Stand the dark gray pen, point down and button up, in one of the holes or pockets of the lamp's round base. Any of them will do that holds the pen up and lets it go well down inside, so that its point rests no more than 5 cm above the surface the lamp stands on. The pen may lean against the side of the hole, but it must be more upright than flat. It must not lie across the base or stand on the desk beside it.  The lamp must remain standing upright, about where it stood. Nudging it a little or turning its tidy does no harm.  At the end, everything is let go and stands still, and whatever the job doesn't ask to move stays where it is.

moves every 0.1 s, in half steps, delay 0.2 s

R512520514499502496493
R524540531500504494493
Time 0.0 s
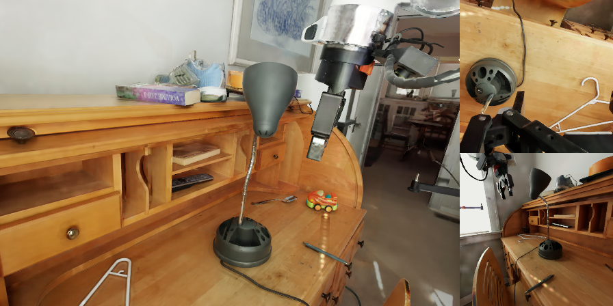C516 R540534358492599508458504409084e646449290

R538560546501506492487
R544572559501508490493
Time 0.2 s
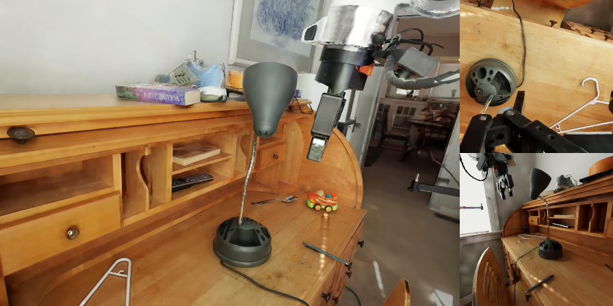C516 R540535358492599508458504409080e646448290

R546576564501508490494
R534556551502504494500
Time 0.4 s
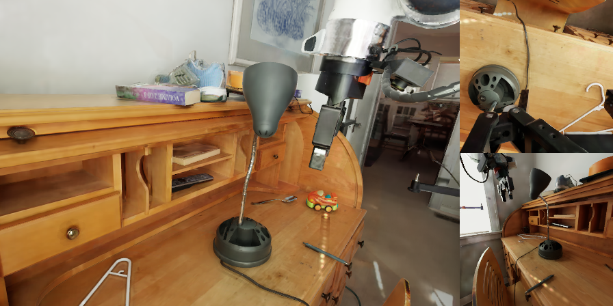C516 R544541362496600508456505410070e644448291

R532554549502502494493
R536556552501502496493
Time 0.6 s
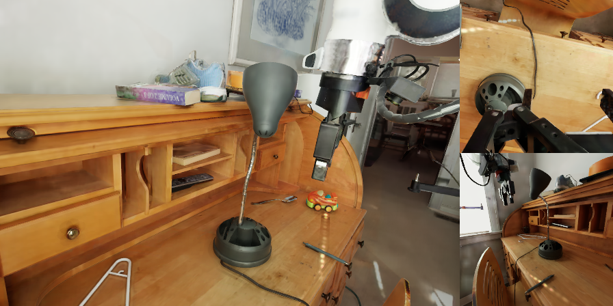C516 R547545365498600507454506411070e642447292

R543562556502502494494
R535550547
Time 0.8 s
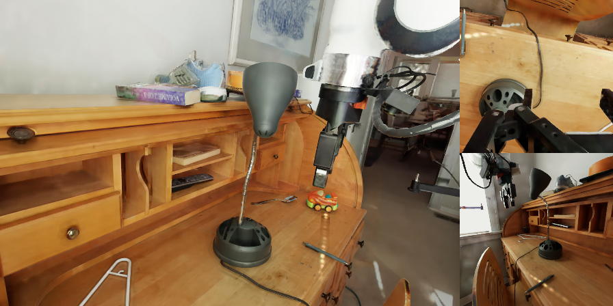C516 R549549367500600507453506412066e640447293

R536554550501502496492
R538556552499502496492
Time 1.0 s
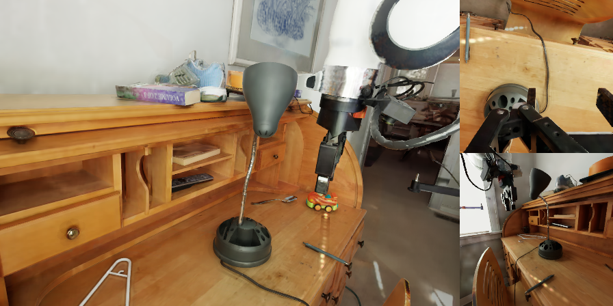C516 R552553370502600507452507413063e638447295

R544564559500502494494
R536552550
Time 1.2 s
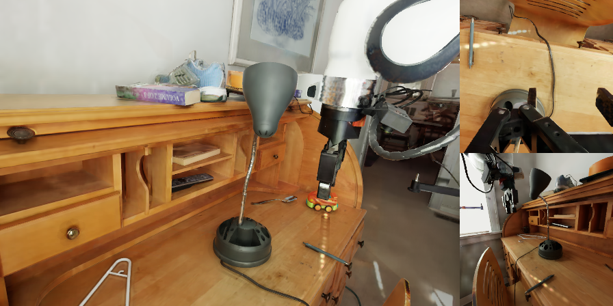C516 R555558374503600506450507413055e636446297

R536554552499500496493
R537558554499502496493
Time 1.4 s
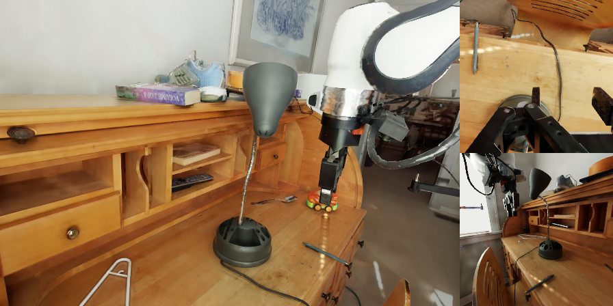C516 R557561376505600506450508414055e634446299

R543564561498502493493
R536552552
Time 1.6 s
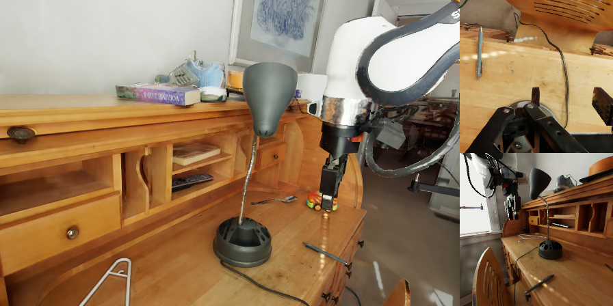C516 R560565379506600505449508414052e631446301

R534554556497500495492
R533554561496502494492
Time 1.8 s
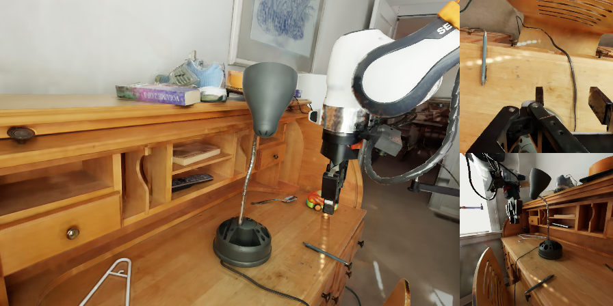C516 R563570382508600504448508415048e629446304

R536558571496502492494
R526546563496502492500
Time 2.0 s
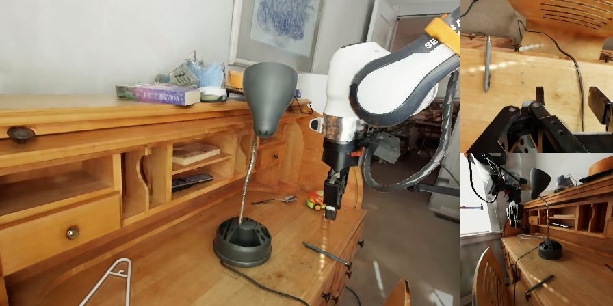C516 R566574385509600503447507416044e626446307

R524550569496502492493
R524554573494502492493
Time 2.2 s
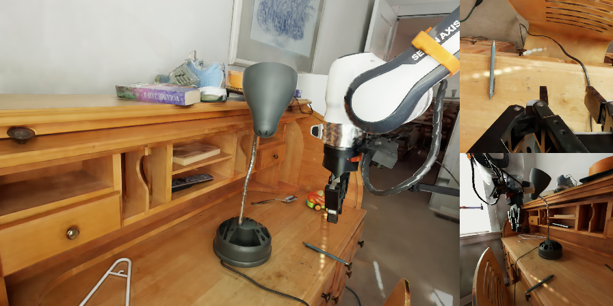C516 R569578388511599501446507416040e623447310

R528560581492502491493
R522550568494502494500
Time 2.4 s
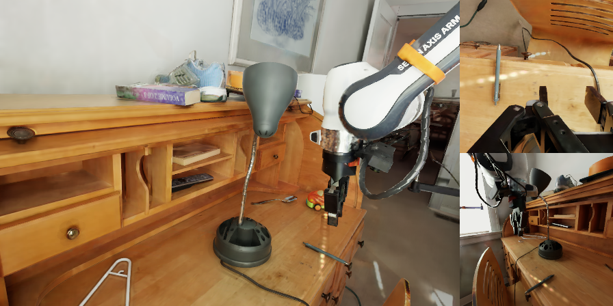C516 R571582392514599499445507417034e619448315

R519554571492502493500
R514556572488504492500
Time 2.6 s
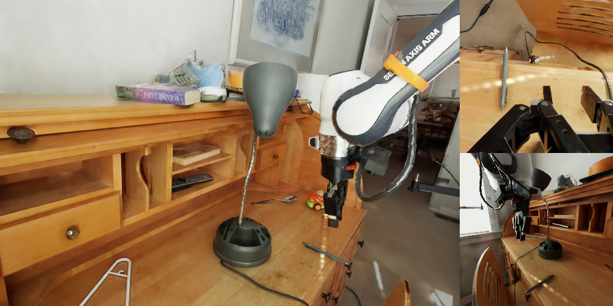C516 R573585395516599498444507417033e616449318

R516562579486506491500
R514550568487504494500
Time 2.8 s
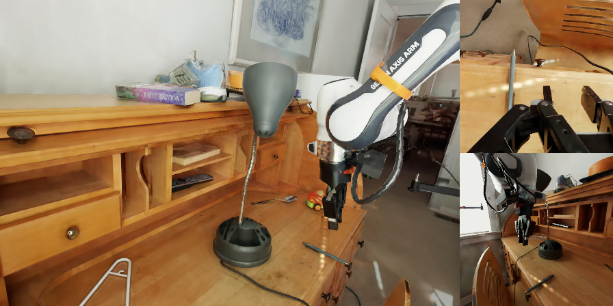C516 R575589399518598496443507418033e612451323

R513554570486504491500
R513554570482506490500
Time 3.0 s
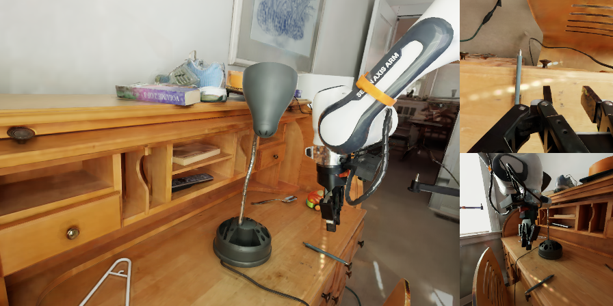C516 R577593404520598493442506419033e608453328

R510552571482506490500
R507548568484506491500
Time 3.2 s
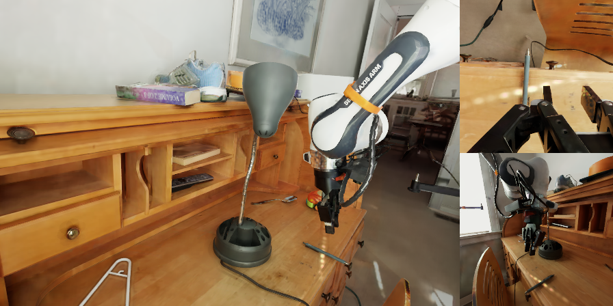C516 R578597407522597490441505419033e604456333

R506546559486504491500
R501540547487504494500
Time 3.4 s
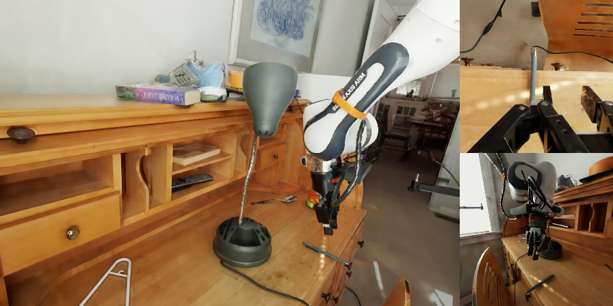C516 R580602412525596486439504421033e600461339

R500534538487502496500
R498526531489502496500
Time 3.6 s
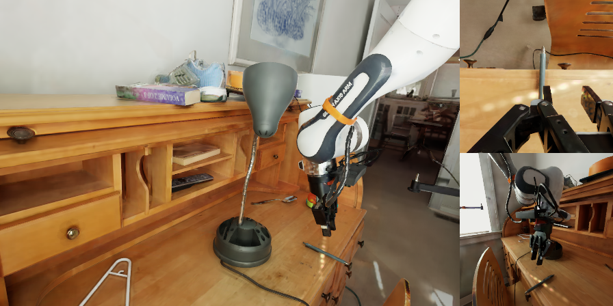C516 R580604415527595484439504421033e598464342

R497520528490502499500
R496516524492502499500
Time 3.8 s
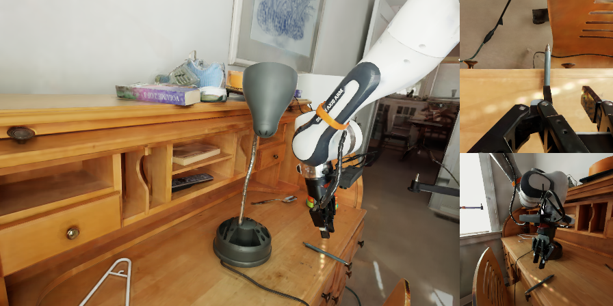C516 R581607417529594481438503421033e596467345

R497514522494502500500
R498514520494502500500
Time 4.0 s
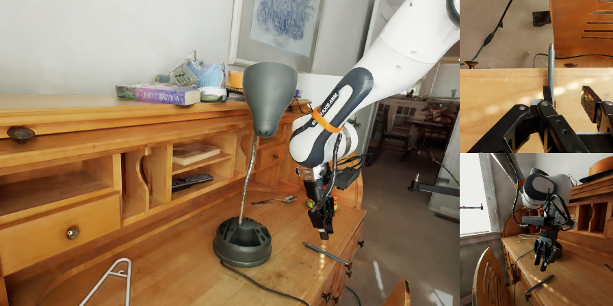C516 R581609418530593480438503422033e595469347

R498514520494502500500
R497508516493500502500
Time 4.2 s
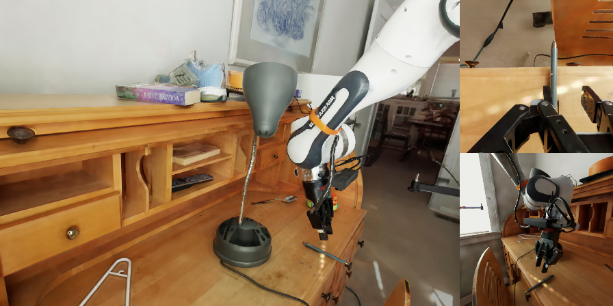C516 R581610419530593479437503422033e594471349

R496504513493500502500
R495500509495500503500
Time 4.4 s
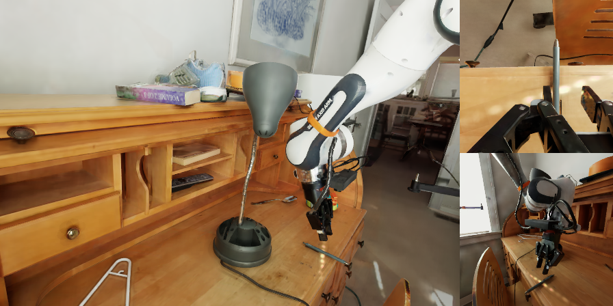C516 R581611420531593478437503422033e593472350

R495498509
R494496506
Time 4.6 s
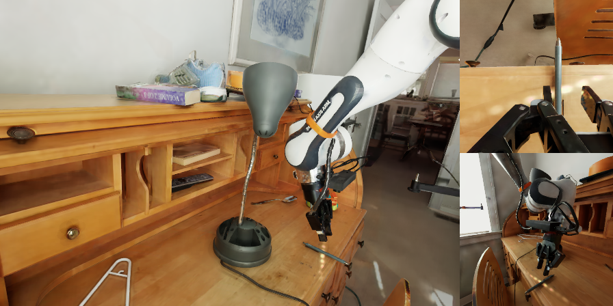C516 R582612421532592478437503422033e593473350

R494496504
R496496505
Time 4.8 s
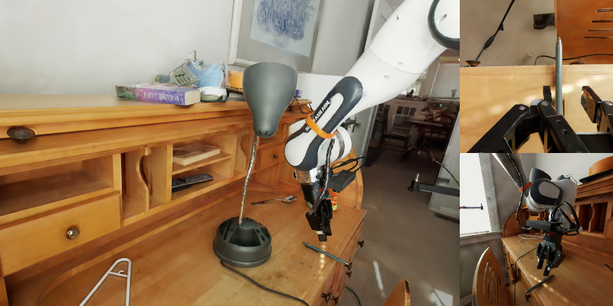C516 R581612421531592477437502422033e593473351

R497498503
hold
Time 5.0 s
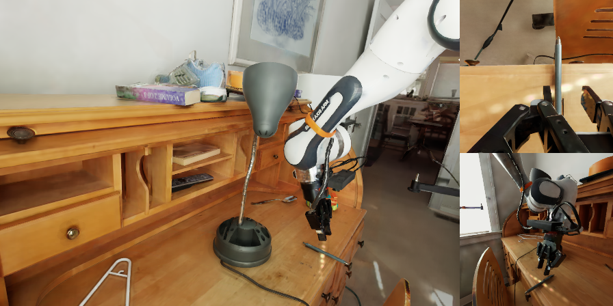C516 R581612421531592477437501422033e593473351

hold
hold
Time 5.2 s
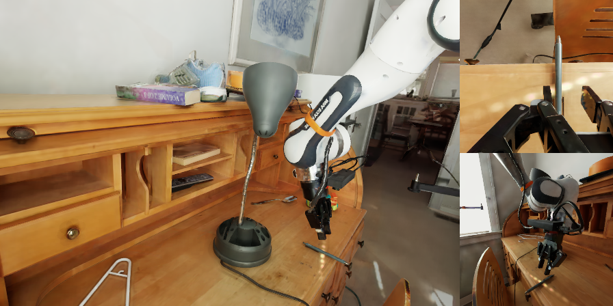C516 R581611421530592476437501422033e593474351

hold
hold
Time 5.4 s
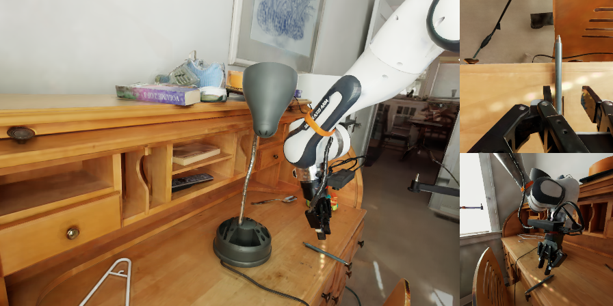C516 R581612421530592476437500422033e593474351

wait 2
R502504501
R503508499
R505514497
R505518497
R504518499
R503520499
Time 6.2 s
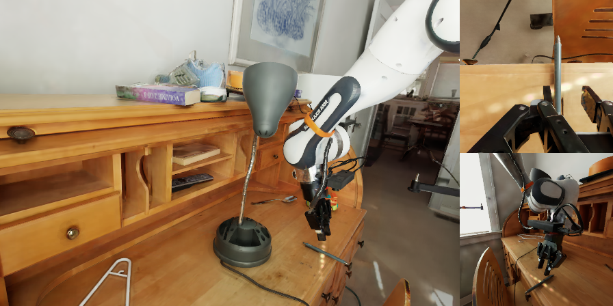C516 R581612421530592475437500422033e593474352

R502520501502502501500
R501518503
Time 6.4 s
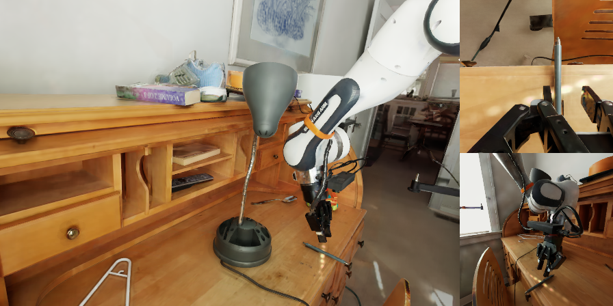C516 R582614420531592475437500422033e593475352

R501520504
R501522504
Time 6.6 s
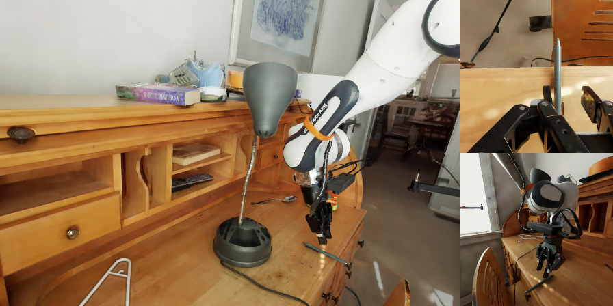C516 R582614420531591474437499422033e592475352

R498520506
R499522504
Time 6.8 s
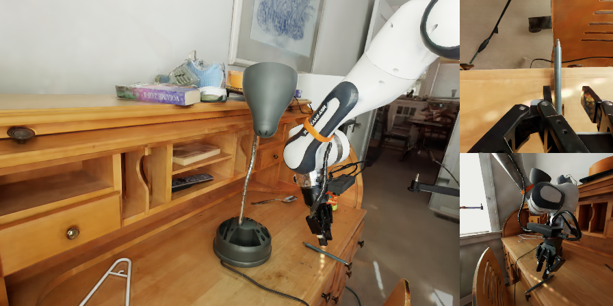C516 R582615420531591474437499423033e592476353

R499524504
R499520504
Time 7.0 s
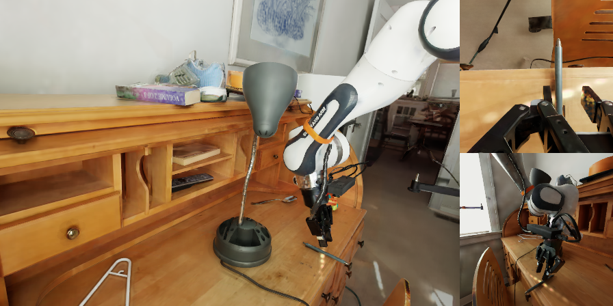C516 R582617420531591474437499423033e592476353

R500522506
R500522506
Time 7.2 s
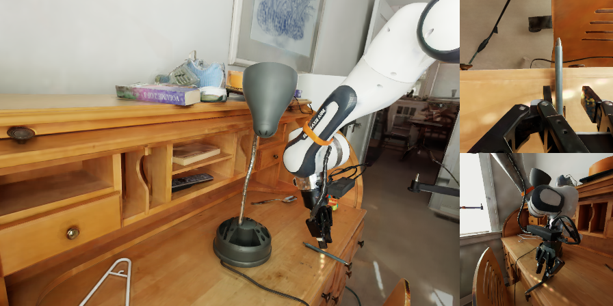C516 R582618419531591474437499423033e592477353

R498522506
R498522506
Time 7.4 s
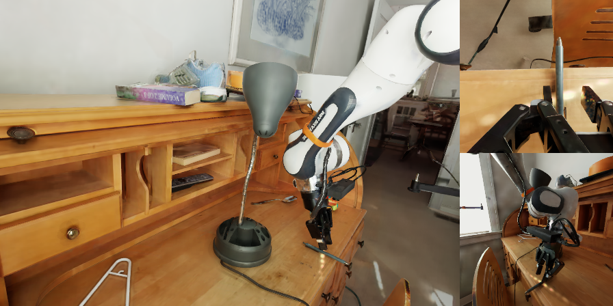C516 R583619419531591474437499423033e592477354

R498520508
R498518508
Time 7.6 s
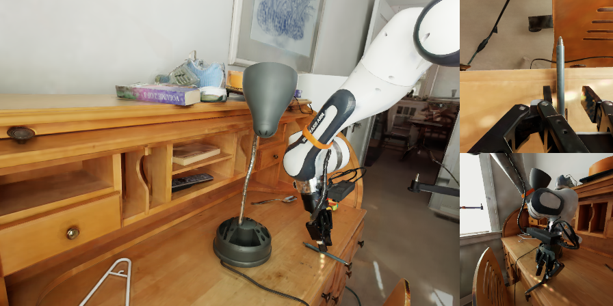C516 R583620419531591474437499423033e591478354

R498518508
R496516507
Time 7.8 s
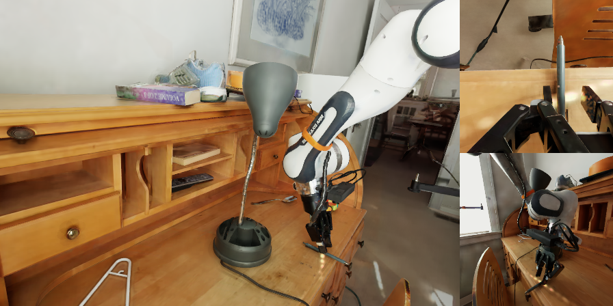C516 R583621419531591474437499423033e591478355

R496516507
R495516509
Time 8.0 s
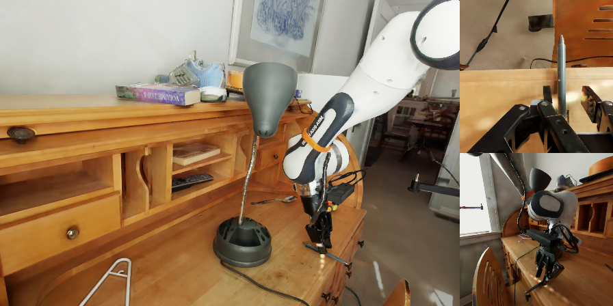C516 R583622419531591474437499423033e591479355

R497516510
R497518510
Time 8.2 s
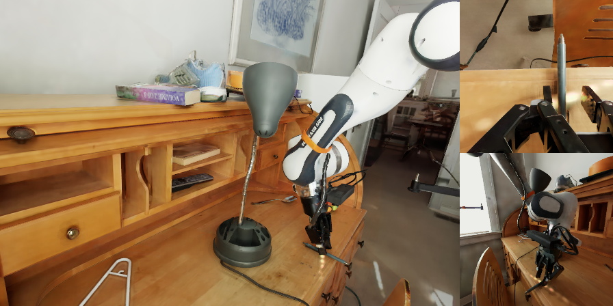C516 R583623419531591474437499423033e591479355

R498518508
R498518508
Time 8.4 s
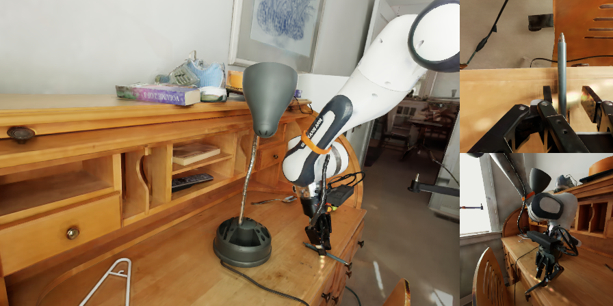C516 R583623419531591474437499423033e591480355

R498516508
R498516508
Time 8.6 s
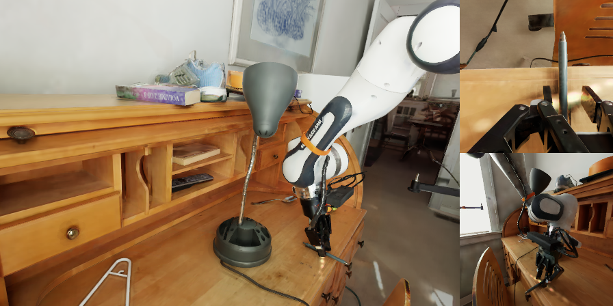C516 R583625419531591474437499423033e590480356

R498518508
R498522508
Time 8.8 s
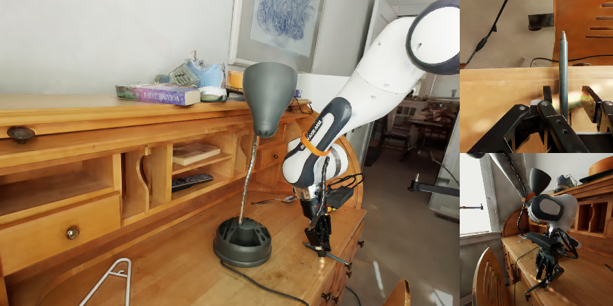C516 R583625419531591474437499423033e590481356

R498526508
R500500500500500500500
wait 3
R500500500500500500467
R500500500500500500467
R500500500500500500468
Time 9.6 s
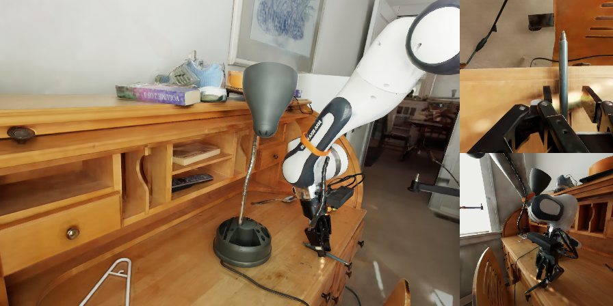C516 R583625419531591474437499423033e590481356

R501502496500500500477
R501502496500500500486
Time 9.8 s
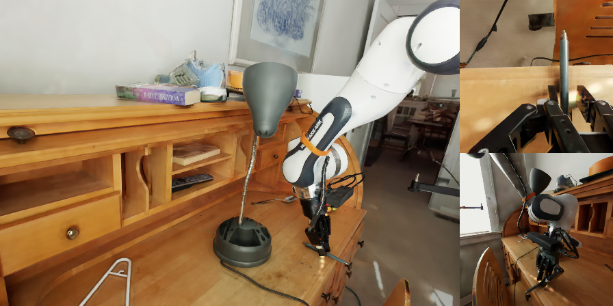C516 R583624419531591474436499423019e590481356

R501502496500500500492
R501502496500500500492
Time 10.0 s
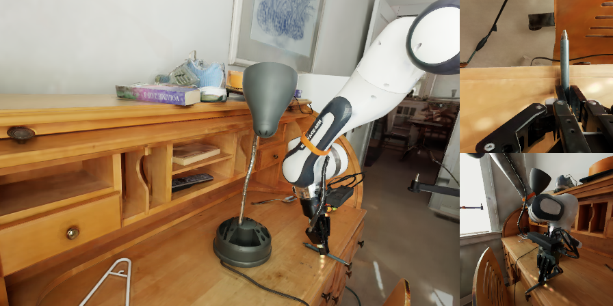C516 R583624420531591474436499423008e591480356

R501502496500500500492
R501502496
R501502496
R501502496
R501502496
R501502496
R501502496
R501502496
R501502496
R501502496
R501502496
R501502496
R501502496
R492478498503502503492
R484452499508502507492
R465428499520508517492
R452406499531512527492
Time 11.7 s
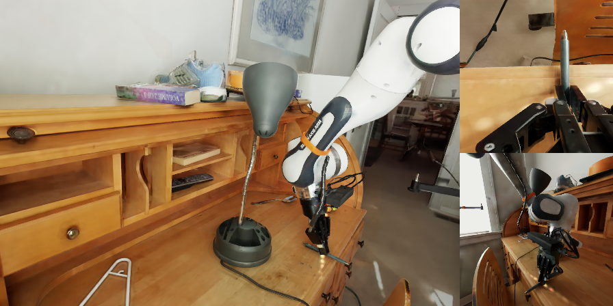C516 R582624420531592474437499423008e591480355

R445398495540516532492
R444400484541520535492
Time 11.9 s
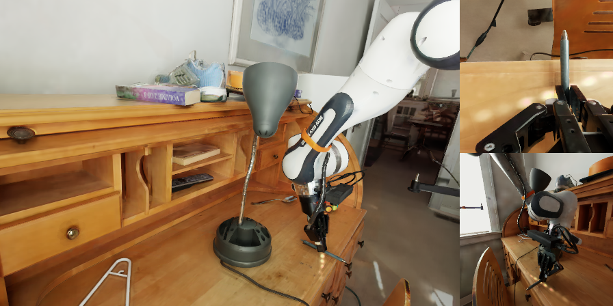C516 R578620421525594479436500423008e592476353

R444408477542522533492
R445418474542522533492
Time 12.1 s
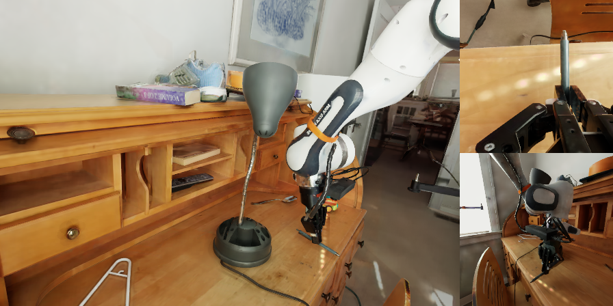C516 R575615422519597485434501425008e595472350

R447424476544522533492
R446428478544522533492
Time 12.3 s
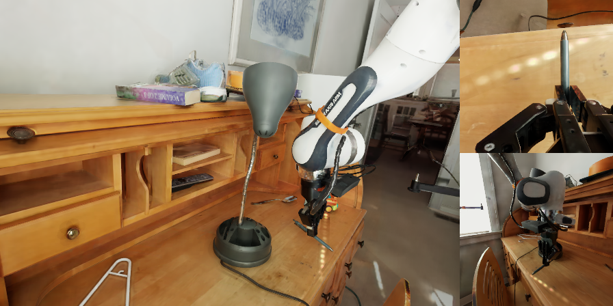C516 R570610422510599494431503428008e597466345

R446430478544522533492
R446430480542522533492
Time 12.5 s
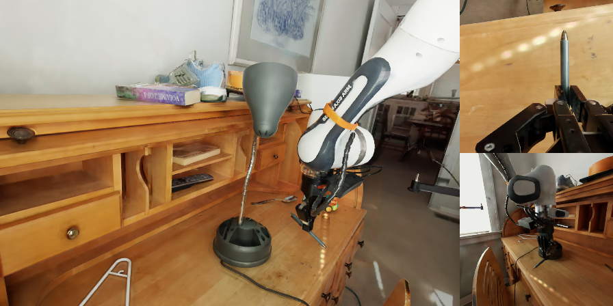C516 R566606422502600505427505432008e600462340

R446432480542522533492
R447434483542522533492
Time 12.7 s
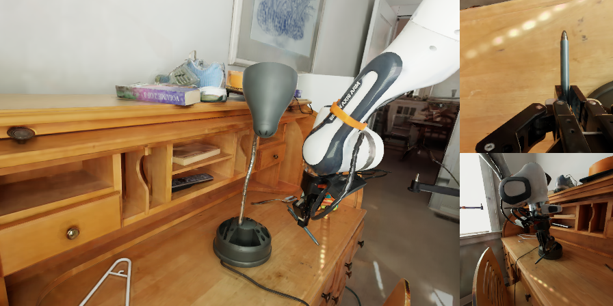C516 R561602421494599515424506435008e601459337

R446436484542520533492
R446438486544520533492
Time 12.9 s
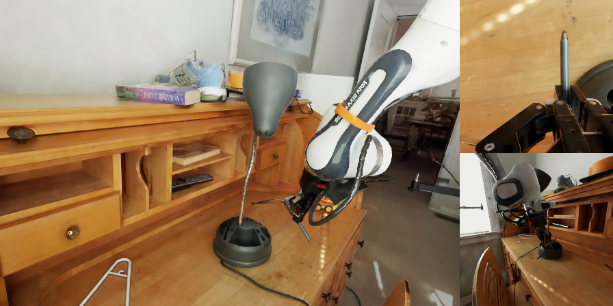C516 R556597421486595529420506441008e602457333

R447440489544518533492
R447442489544518533492
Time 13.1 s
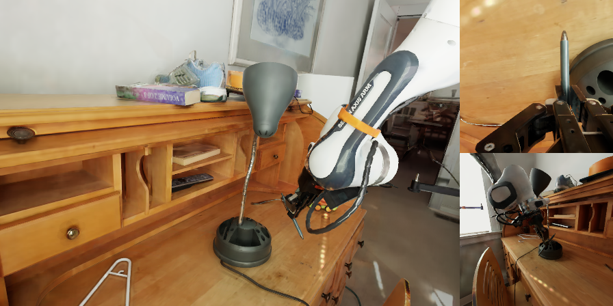C516 R552595420482591537418506444008e601457332

R446448493543518531492
R449458496541516530492
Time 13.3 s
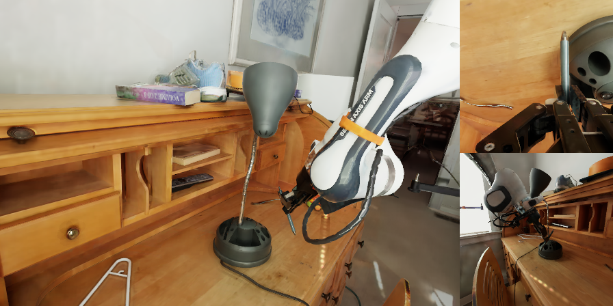C516 R548590420476585548415506448008e600457331

R461472498530512523492
R464480501529512520492
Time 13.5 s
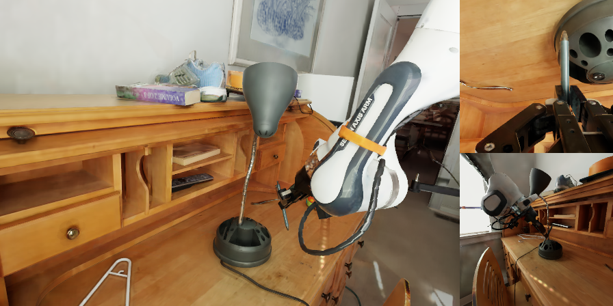C516 R544587419472577557413504451008e598458331

R469482505527510519492
R467482506528510518492
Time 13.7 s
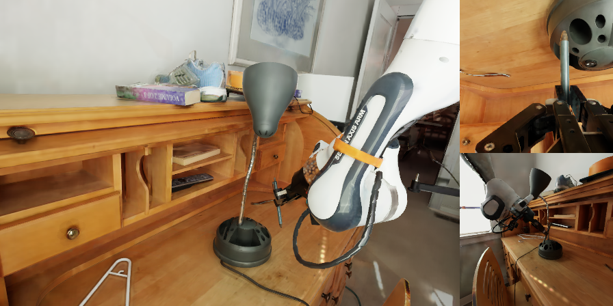C516 R541585418469570565411503454008e593461332

R468486506522508516492
R470492507521508513492
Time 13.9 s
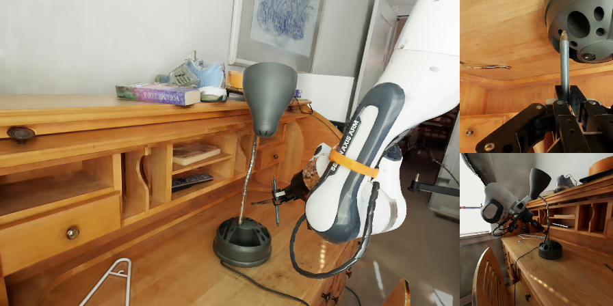C516 R539584418468564570410503456008e590463334

R472494510521506513492
R472498510521506513492
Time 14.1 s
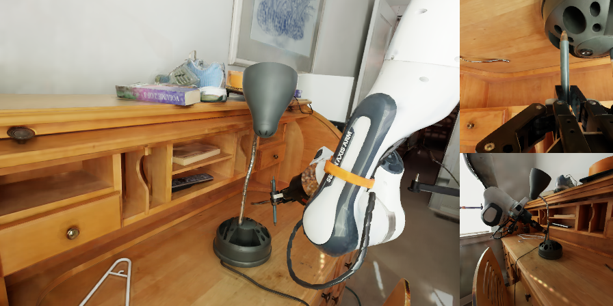C516 R538584417468561572410502457008e588465334

R472502510520506515492
R474502508519506513492
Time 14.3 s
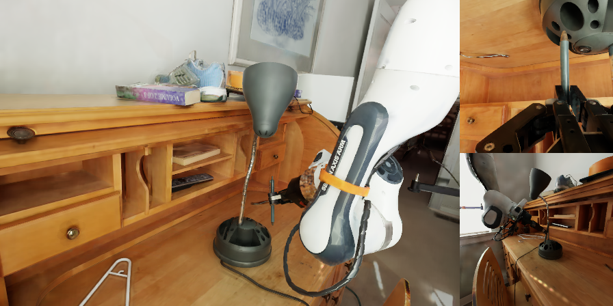C516 R537584417467558575409502458008e585467335

R478500510513504511492
R482494509510502508492
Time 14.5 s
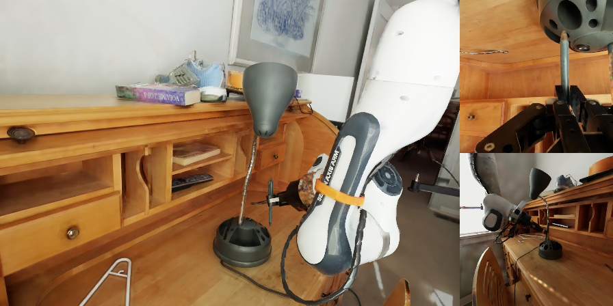C516 R536585417467554577409502459008e582470337

R484488510508502507492e478514491
R487484508506502506492e483506488
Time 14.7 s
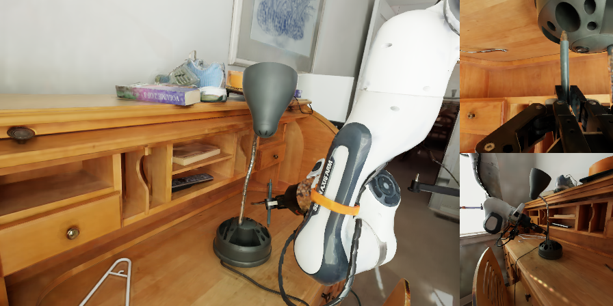C516 R536586417466552579408502460008e580473338

R487482508506502506492
R490486505505502504492
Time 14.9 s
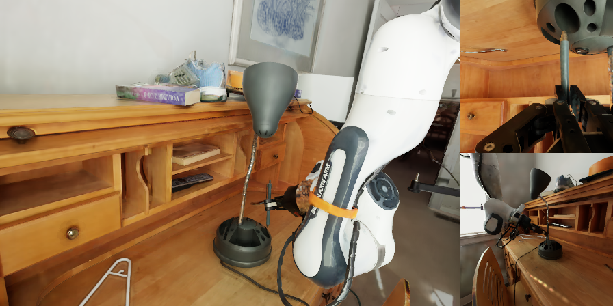C516 R535586418466551579408501460008e579474338

R494492504
R501498504
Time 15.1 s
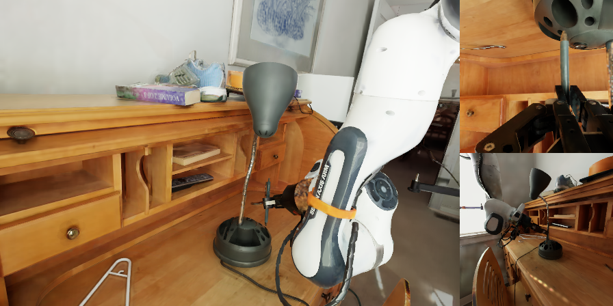C516 R534585418466550580408500460008e578474337

hold
R504502501
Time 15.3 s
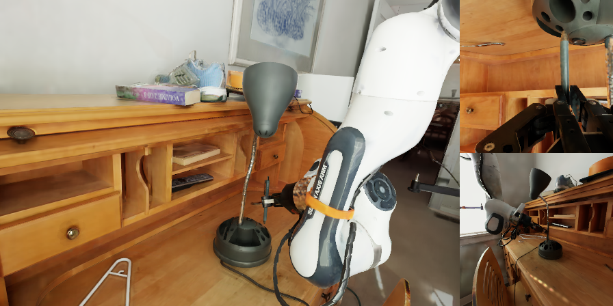C516 R533584418466549580408500461008e578474337

hold
hold
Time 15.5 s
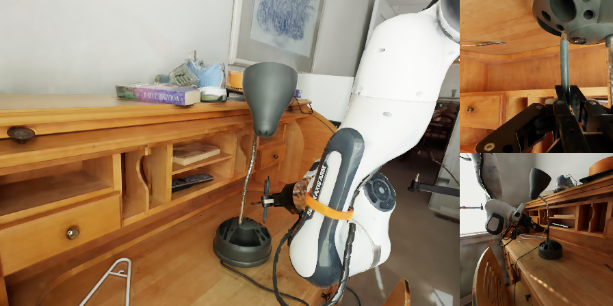C516 R534584419466548581408500461008e577474336

hold
hold
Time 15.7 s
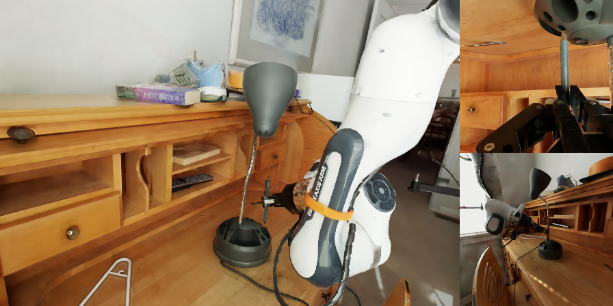C516 R534585419466548581408500461008e577474337

R498506499
R496510499
R496514499
R496516499
R498520499
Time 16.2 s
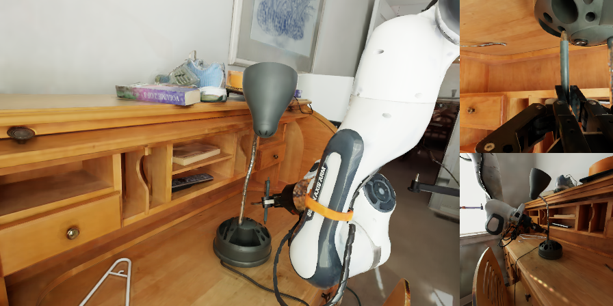C516 R534585419466549581408501461008e577475337

R498518499e476516490
R498518499e473518487
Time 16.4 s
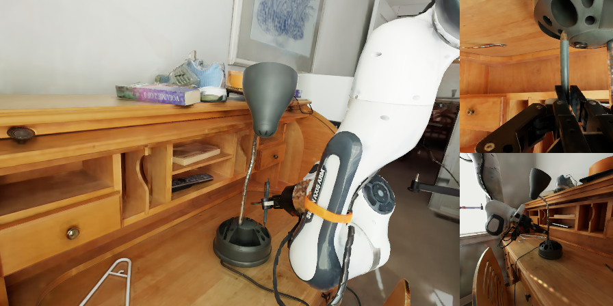C516 R534586419466549581408501461008e576476337

R496518499
R495518496
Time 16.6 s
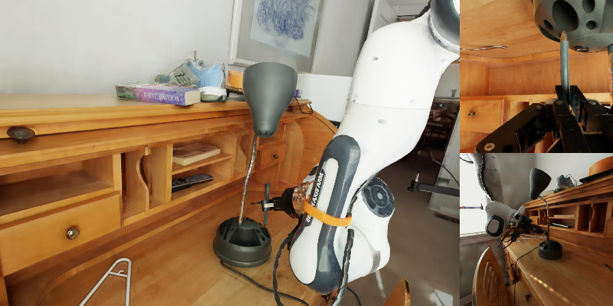C516 R534587419467549581408501462008e575477337

R496520499
R497520501
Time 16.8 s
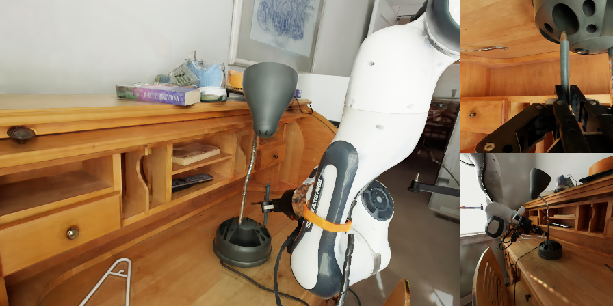C516 R534588418467548581408501462008e573478335

R497516501e478518489
R497518501e475520486
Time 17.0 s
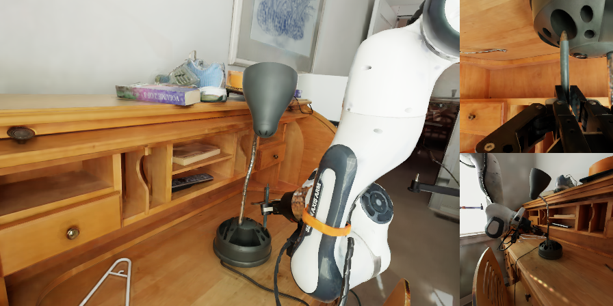C516 R534590418467549581407501462008e572479335

R496520499
R493522496
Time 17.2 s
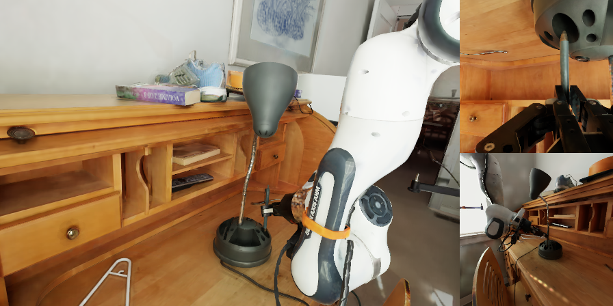C516 R534591418468548581407501463008e571480335

R495522496
R496522499
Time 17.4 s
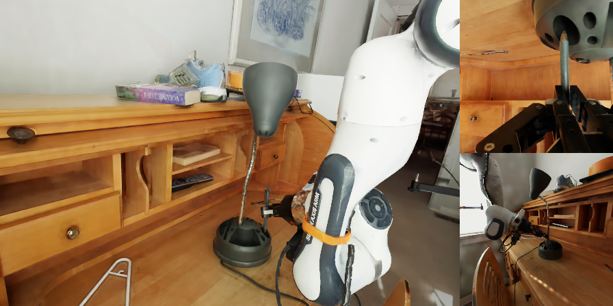C516 R534592418468548581407501463008e569481334

R497518501e479520487
R497520501e476522484
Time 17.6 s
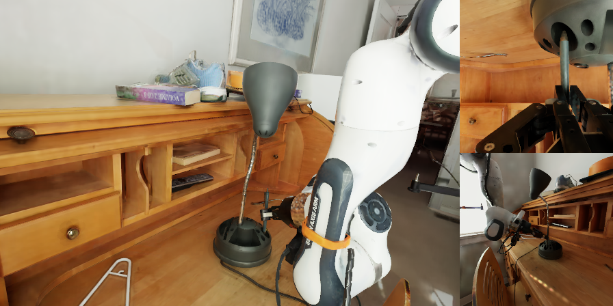C516 R534593418467548581407501462008e568482333

R496522499
R495524496
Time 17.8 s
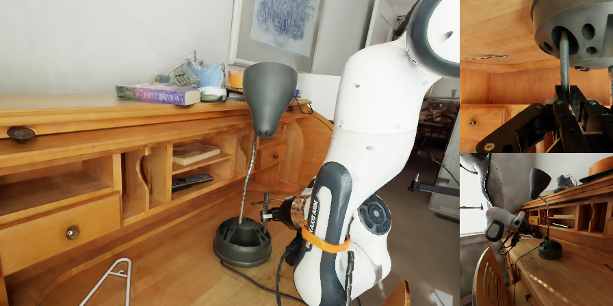C516 R534594418467548582407501463008e567484332

R495524496
R498524499e478524489
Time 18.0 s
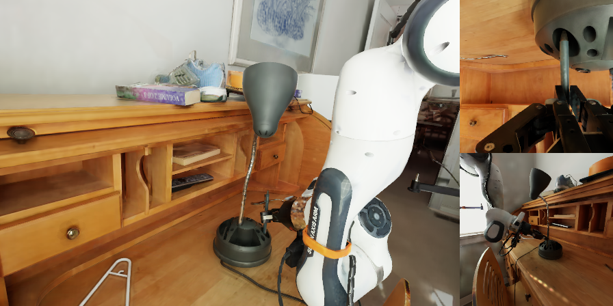C516 R534595418467548582407501462008e565485331

R500520500e478522484
R499522497
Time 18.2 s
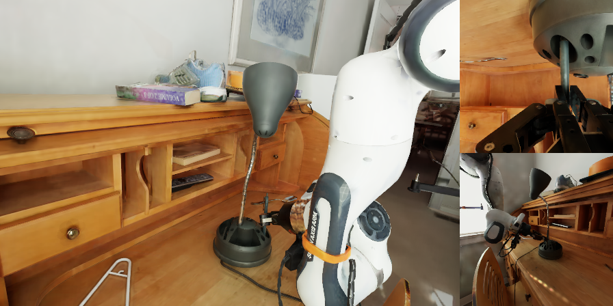C516 R534596417467548581407501462008e564486331

R497526495
R497524497
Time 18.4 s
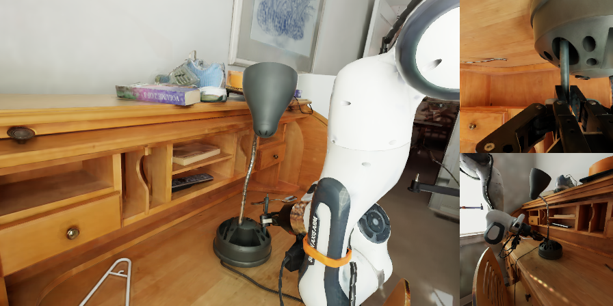C516 R534597418467548582407501462008e563488330

R498522499e481524487
R499520502e480526483
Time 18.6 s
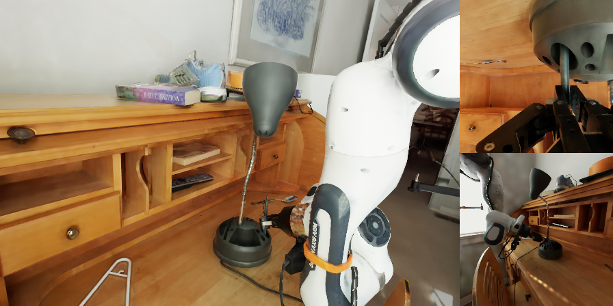C516 R534599417467548581407501462008e561489329

R500522500
R499526497
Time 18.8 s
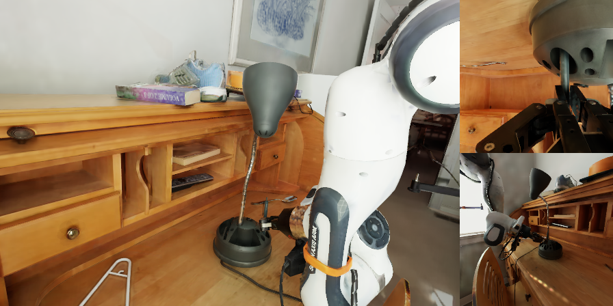C516 R534599417467548582407501462008e561490328

R499528497
R500524500e482526484
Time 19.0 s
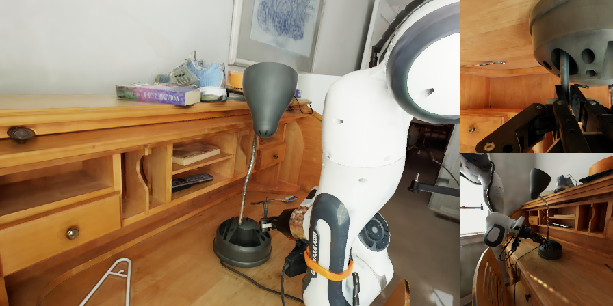C516 R534600417467547582407501462008e559492327

R502522501e481528481
R501524498
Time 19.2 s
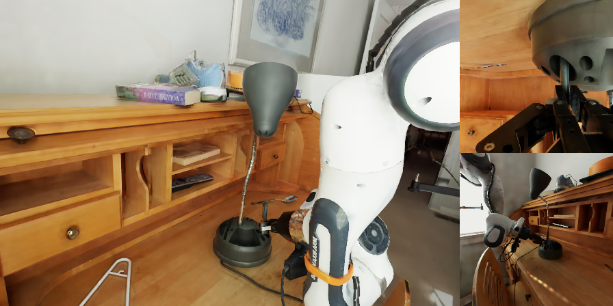C516 R534601417467547582407501462008e558493326

R501524496
R501522498
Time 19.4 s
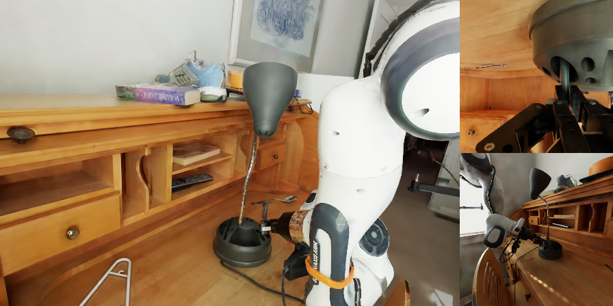C516 R534602417466547582408500462008e557495324

R503520499494498498492
R503520499494498498492
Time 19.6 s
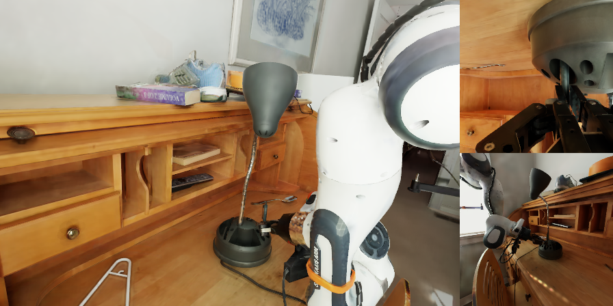C516 R534602417466546582408500462008e556496323

R503520499494498498492
R503520499494498498492
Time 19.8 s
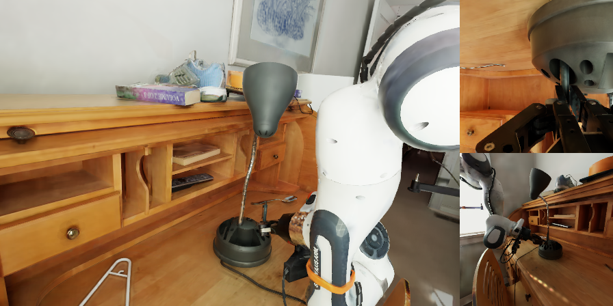C516 R534602417466546582408500462008e556496323

R503520497494498498492
R500500500500500500492
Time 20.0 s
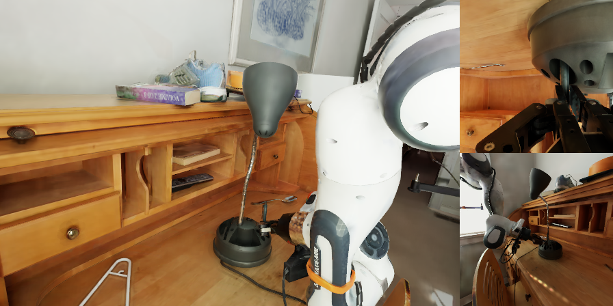C516 R534602417466546582408500461008e556496323

hold
hold
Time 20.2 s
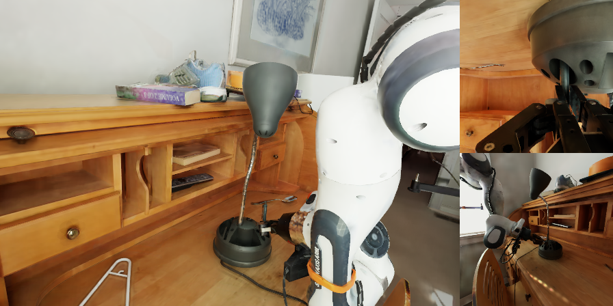C516 R534602417466546582408500461008e556496323

hold
R500500500500500500514
R500500500500500500514
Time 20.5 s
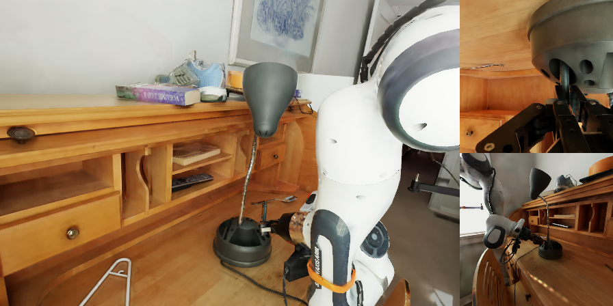C516 R534602417466546582408500461008e556496323

R500500500500500500514
R500500500500500500507
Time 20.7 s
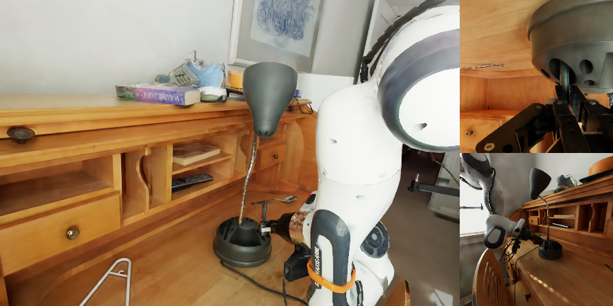C516 R534602417466546582408500461015e556496323

hold
hold
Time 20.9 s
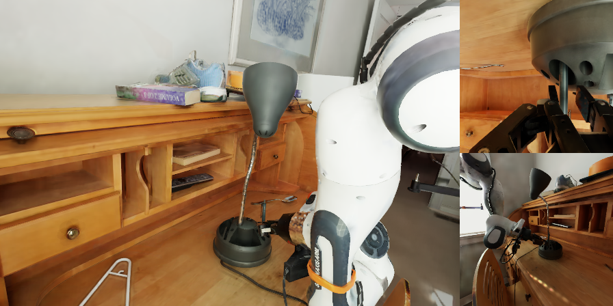C516 R534603417466546582408500461022e556497323

hold
hold
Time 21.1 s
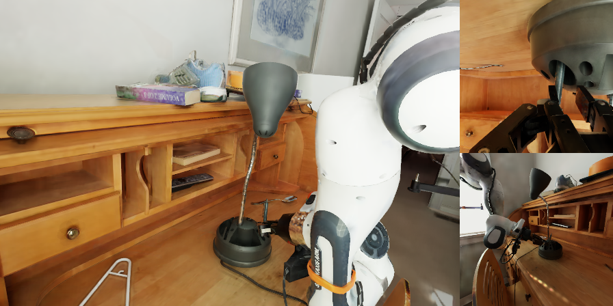C516 R534603417466546582408500461022e556497323

hold
hold
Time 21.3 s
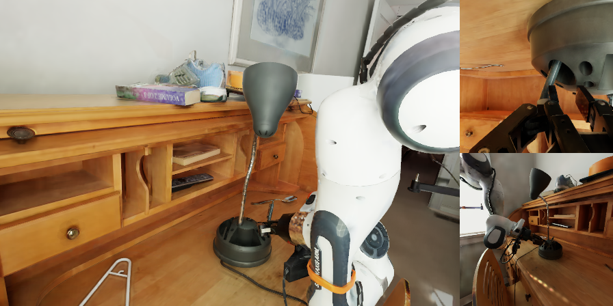C516 R534603417465546582408500461022e556497323

hold
R506488489500500500510
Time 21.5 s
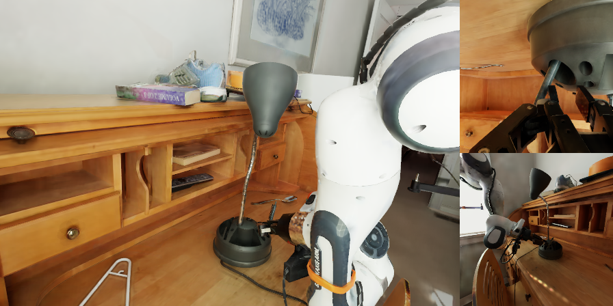C516 R534603417465546582408500461022e556497323

R511478478500500500510
R518462459500500500518
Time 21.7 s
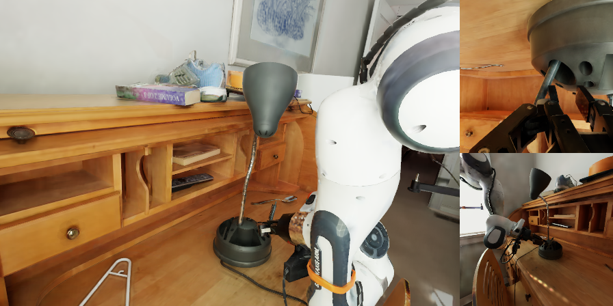C516 R534603417465546582408500461023e556497323

R527450444500500500510
R533440431498502499517
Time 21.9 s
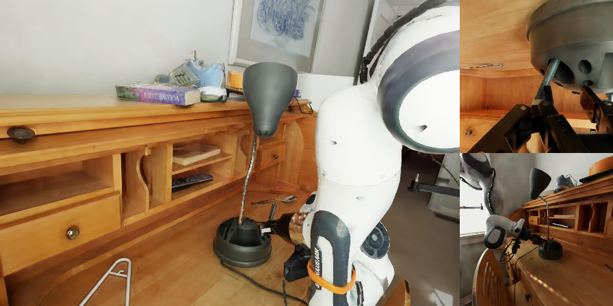C516 R534601417465546582408500461033e556496321

R538436422498502499509
R540438425496502499508
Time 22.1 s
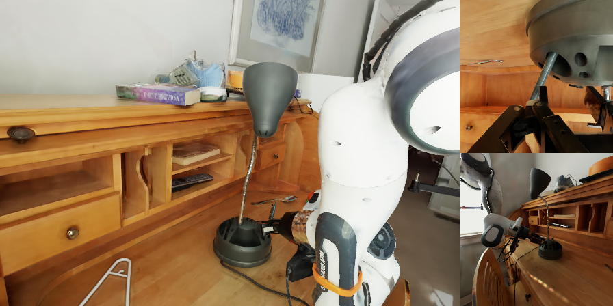C516 R534599414465545582408500460041e555495318

R541438432
R537454451
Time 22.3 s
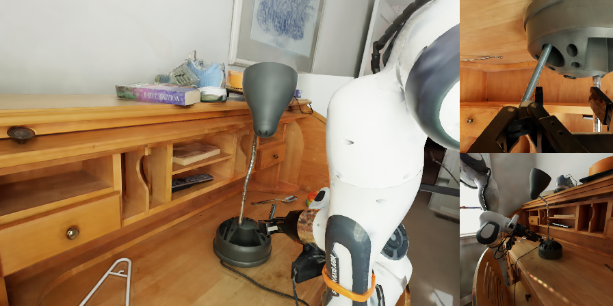C516 R535595409464545582408501460050e555492313

R531468470e523456474
R525480483e516470484
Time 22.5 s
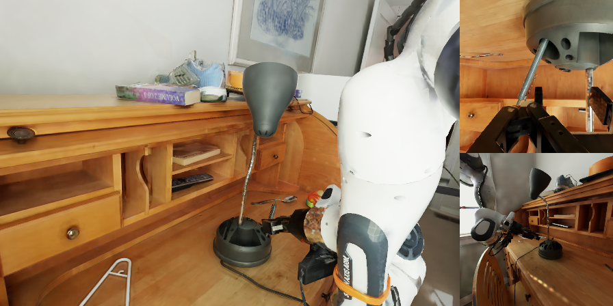C516 R537592405464545582409501459050e557489309

R518488489
R513492492
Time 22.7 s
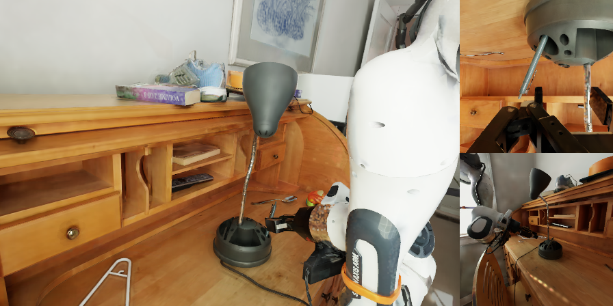C516 R538590403464545582408500460050e558486307

R513494492
R511494493
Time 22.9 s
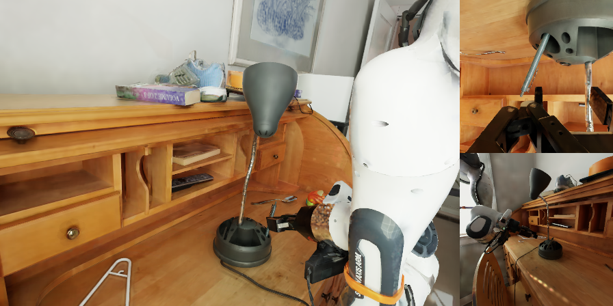C516 R539589403464545582408500460050e558486306

R508496494
R503498497
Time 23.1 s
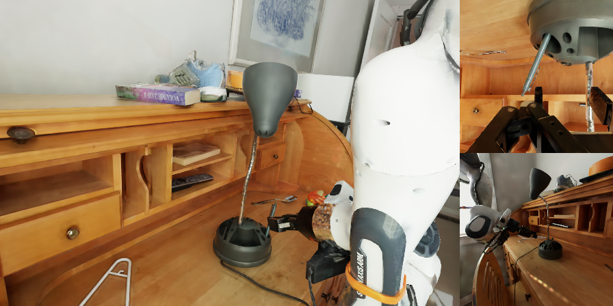C516 R540589403465546582408500460050e558485306

hold
hold
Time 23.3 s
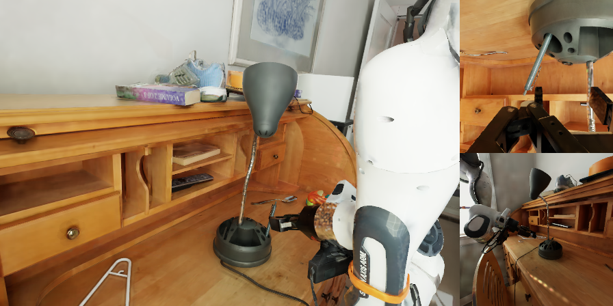C516 R540589402465546582408500461050e559485306

hold
hold
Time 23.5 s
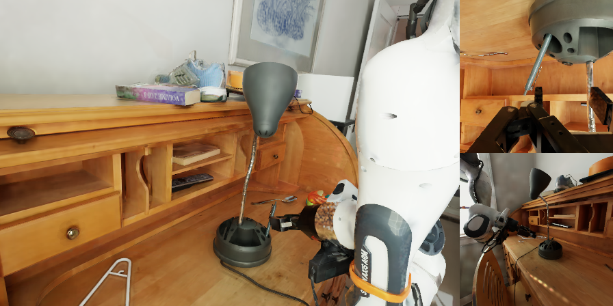C516 R540588402465546581408500461050e559484306

hold
hold
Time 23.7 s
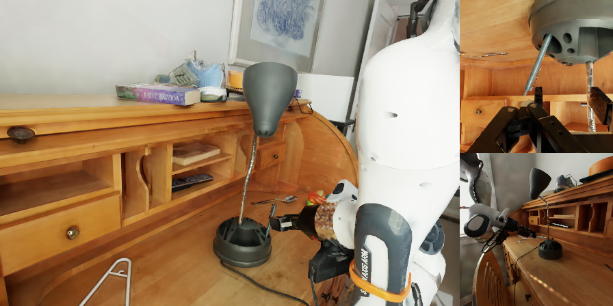C516 R540589402465547581408500461050e559484306

hold
hold
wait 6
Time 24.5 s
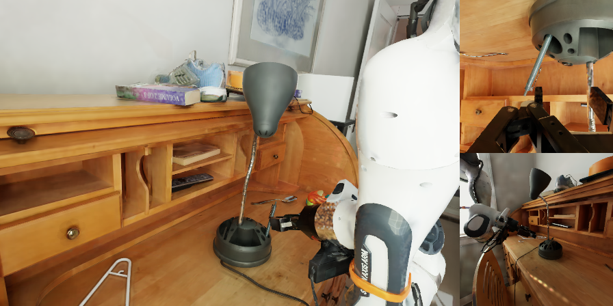C516 R540589402465547581408500461050e559484306

hold
hold
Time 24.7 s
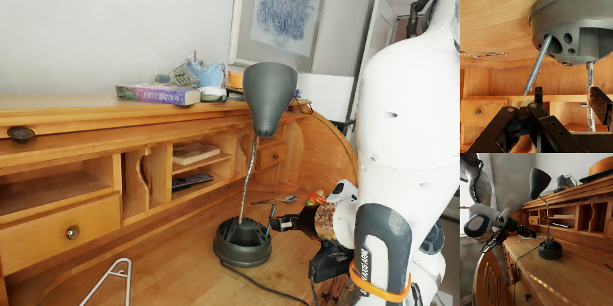C516 R540589402465547581408500461050e559484306

done
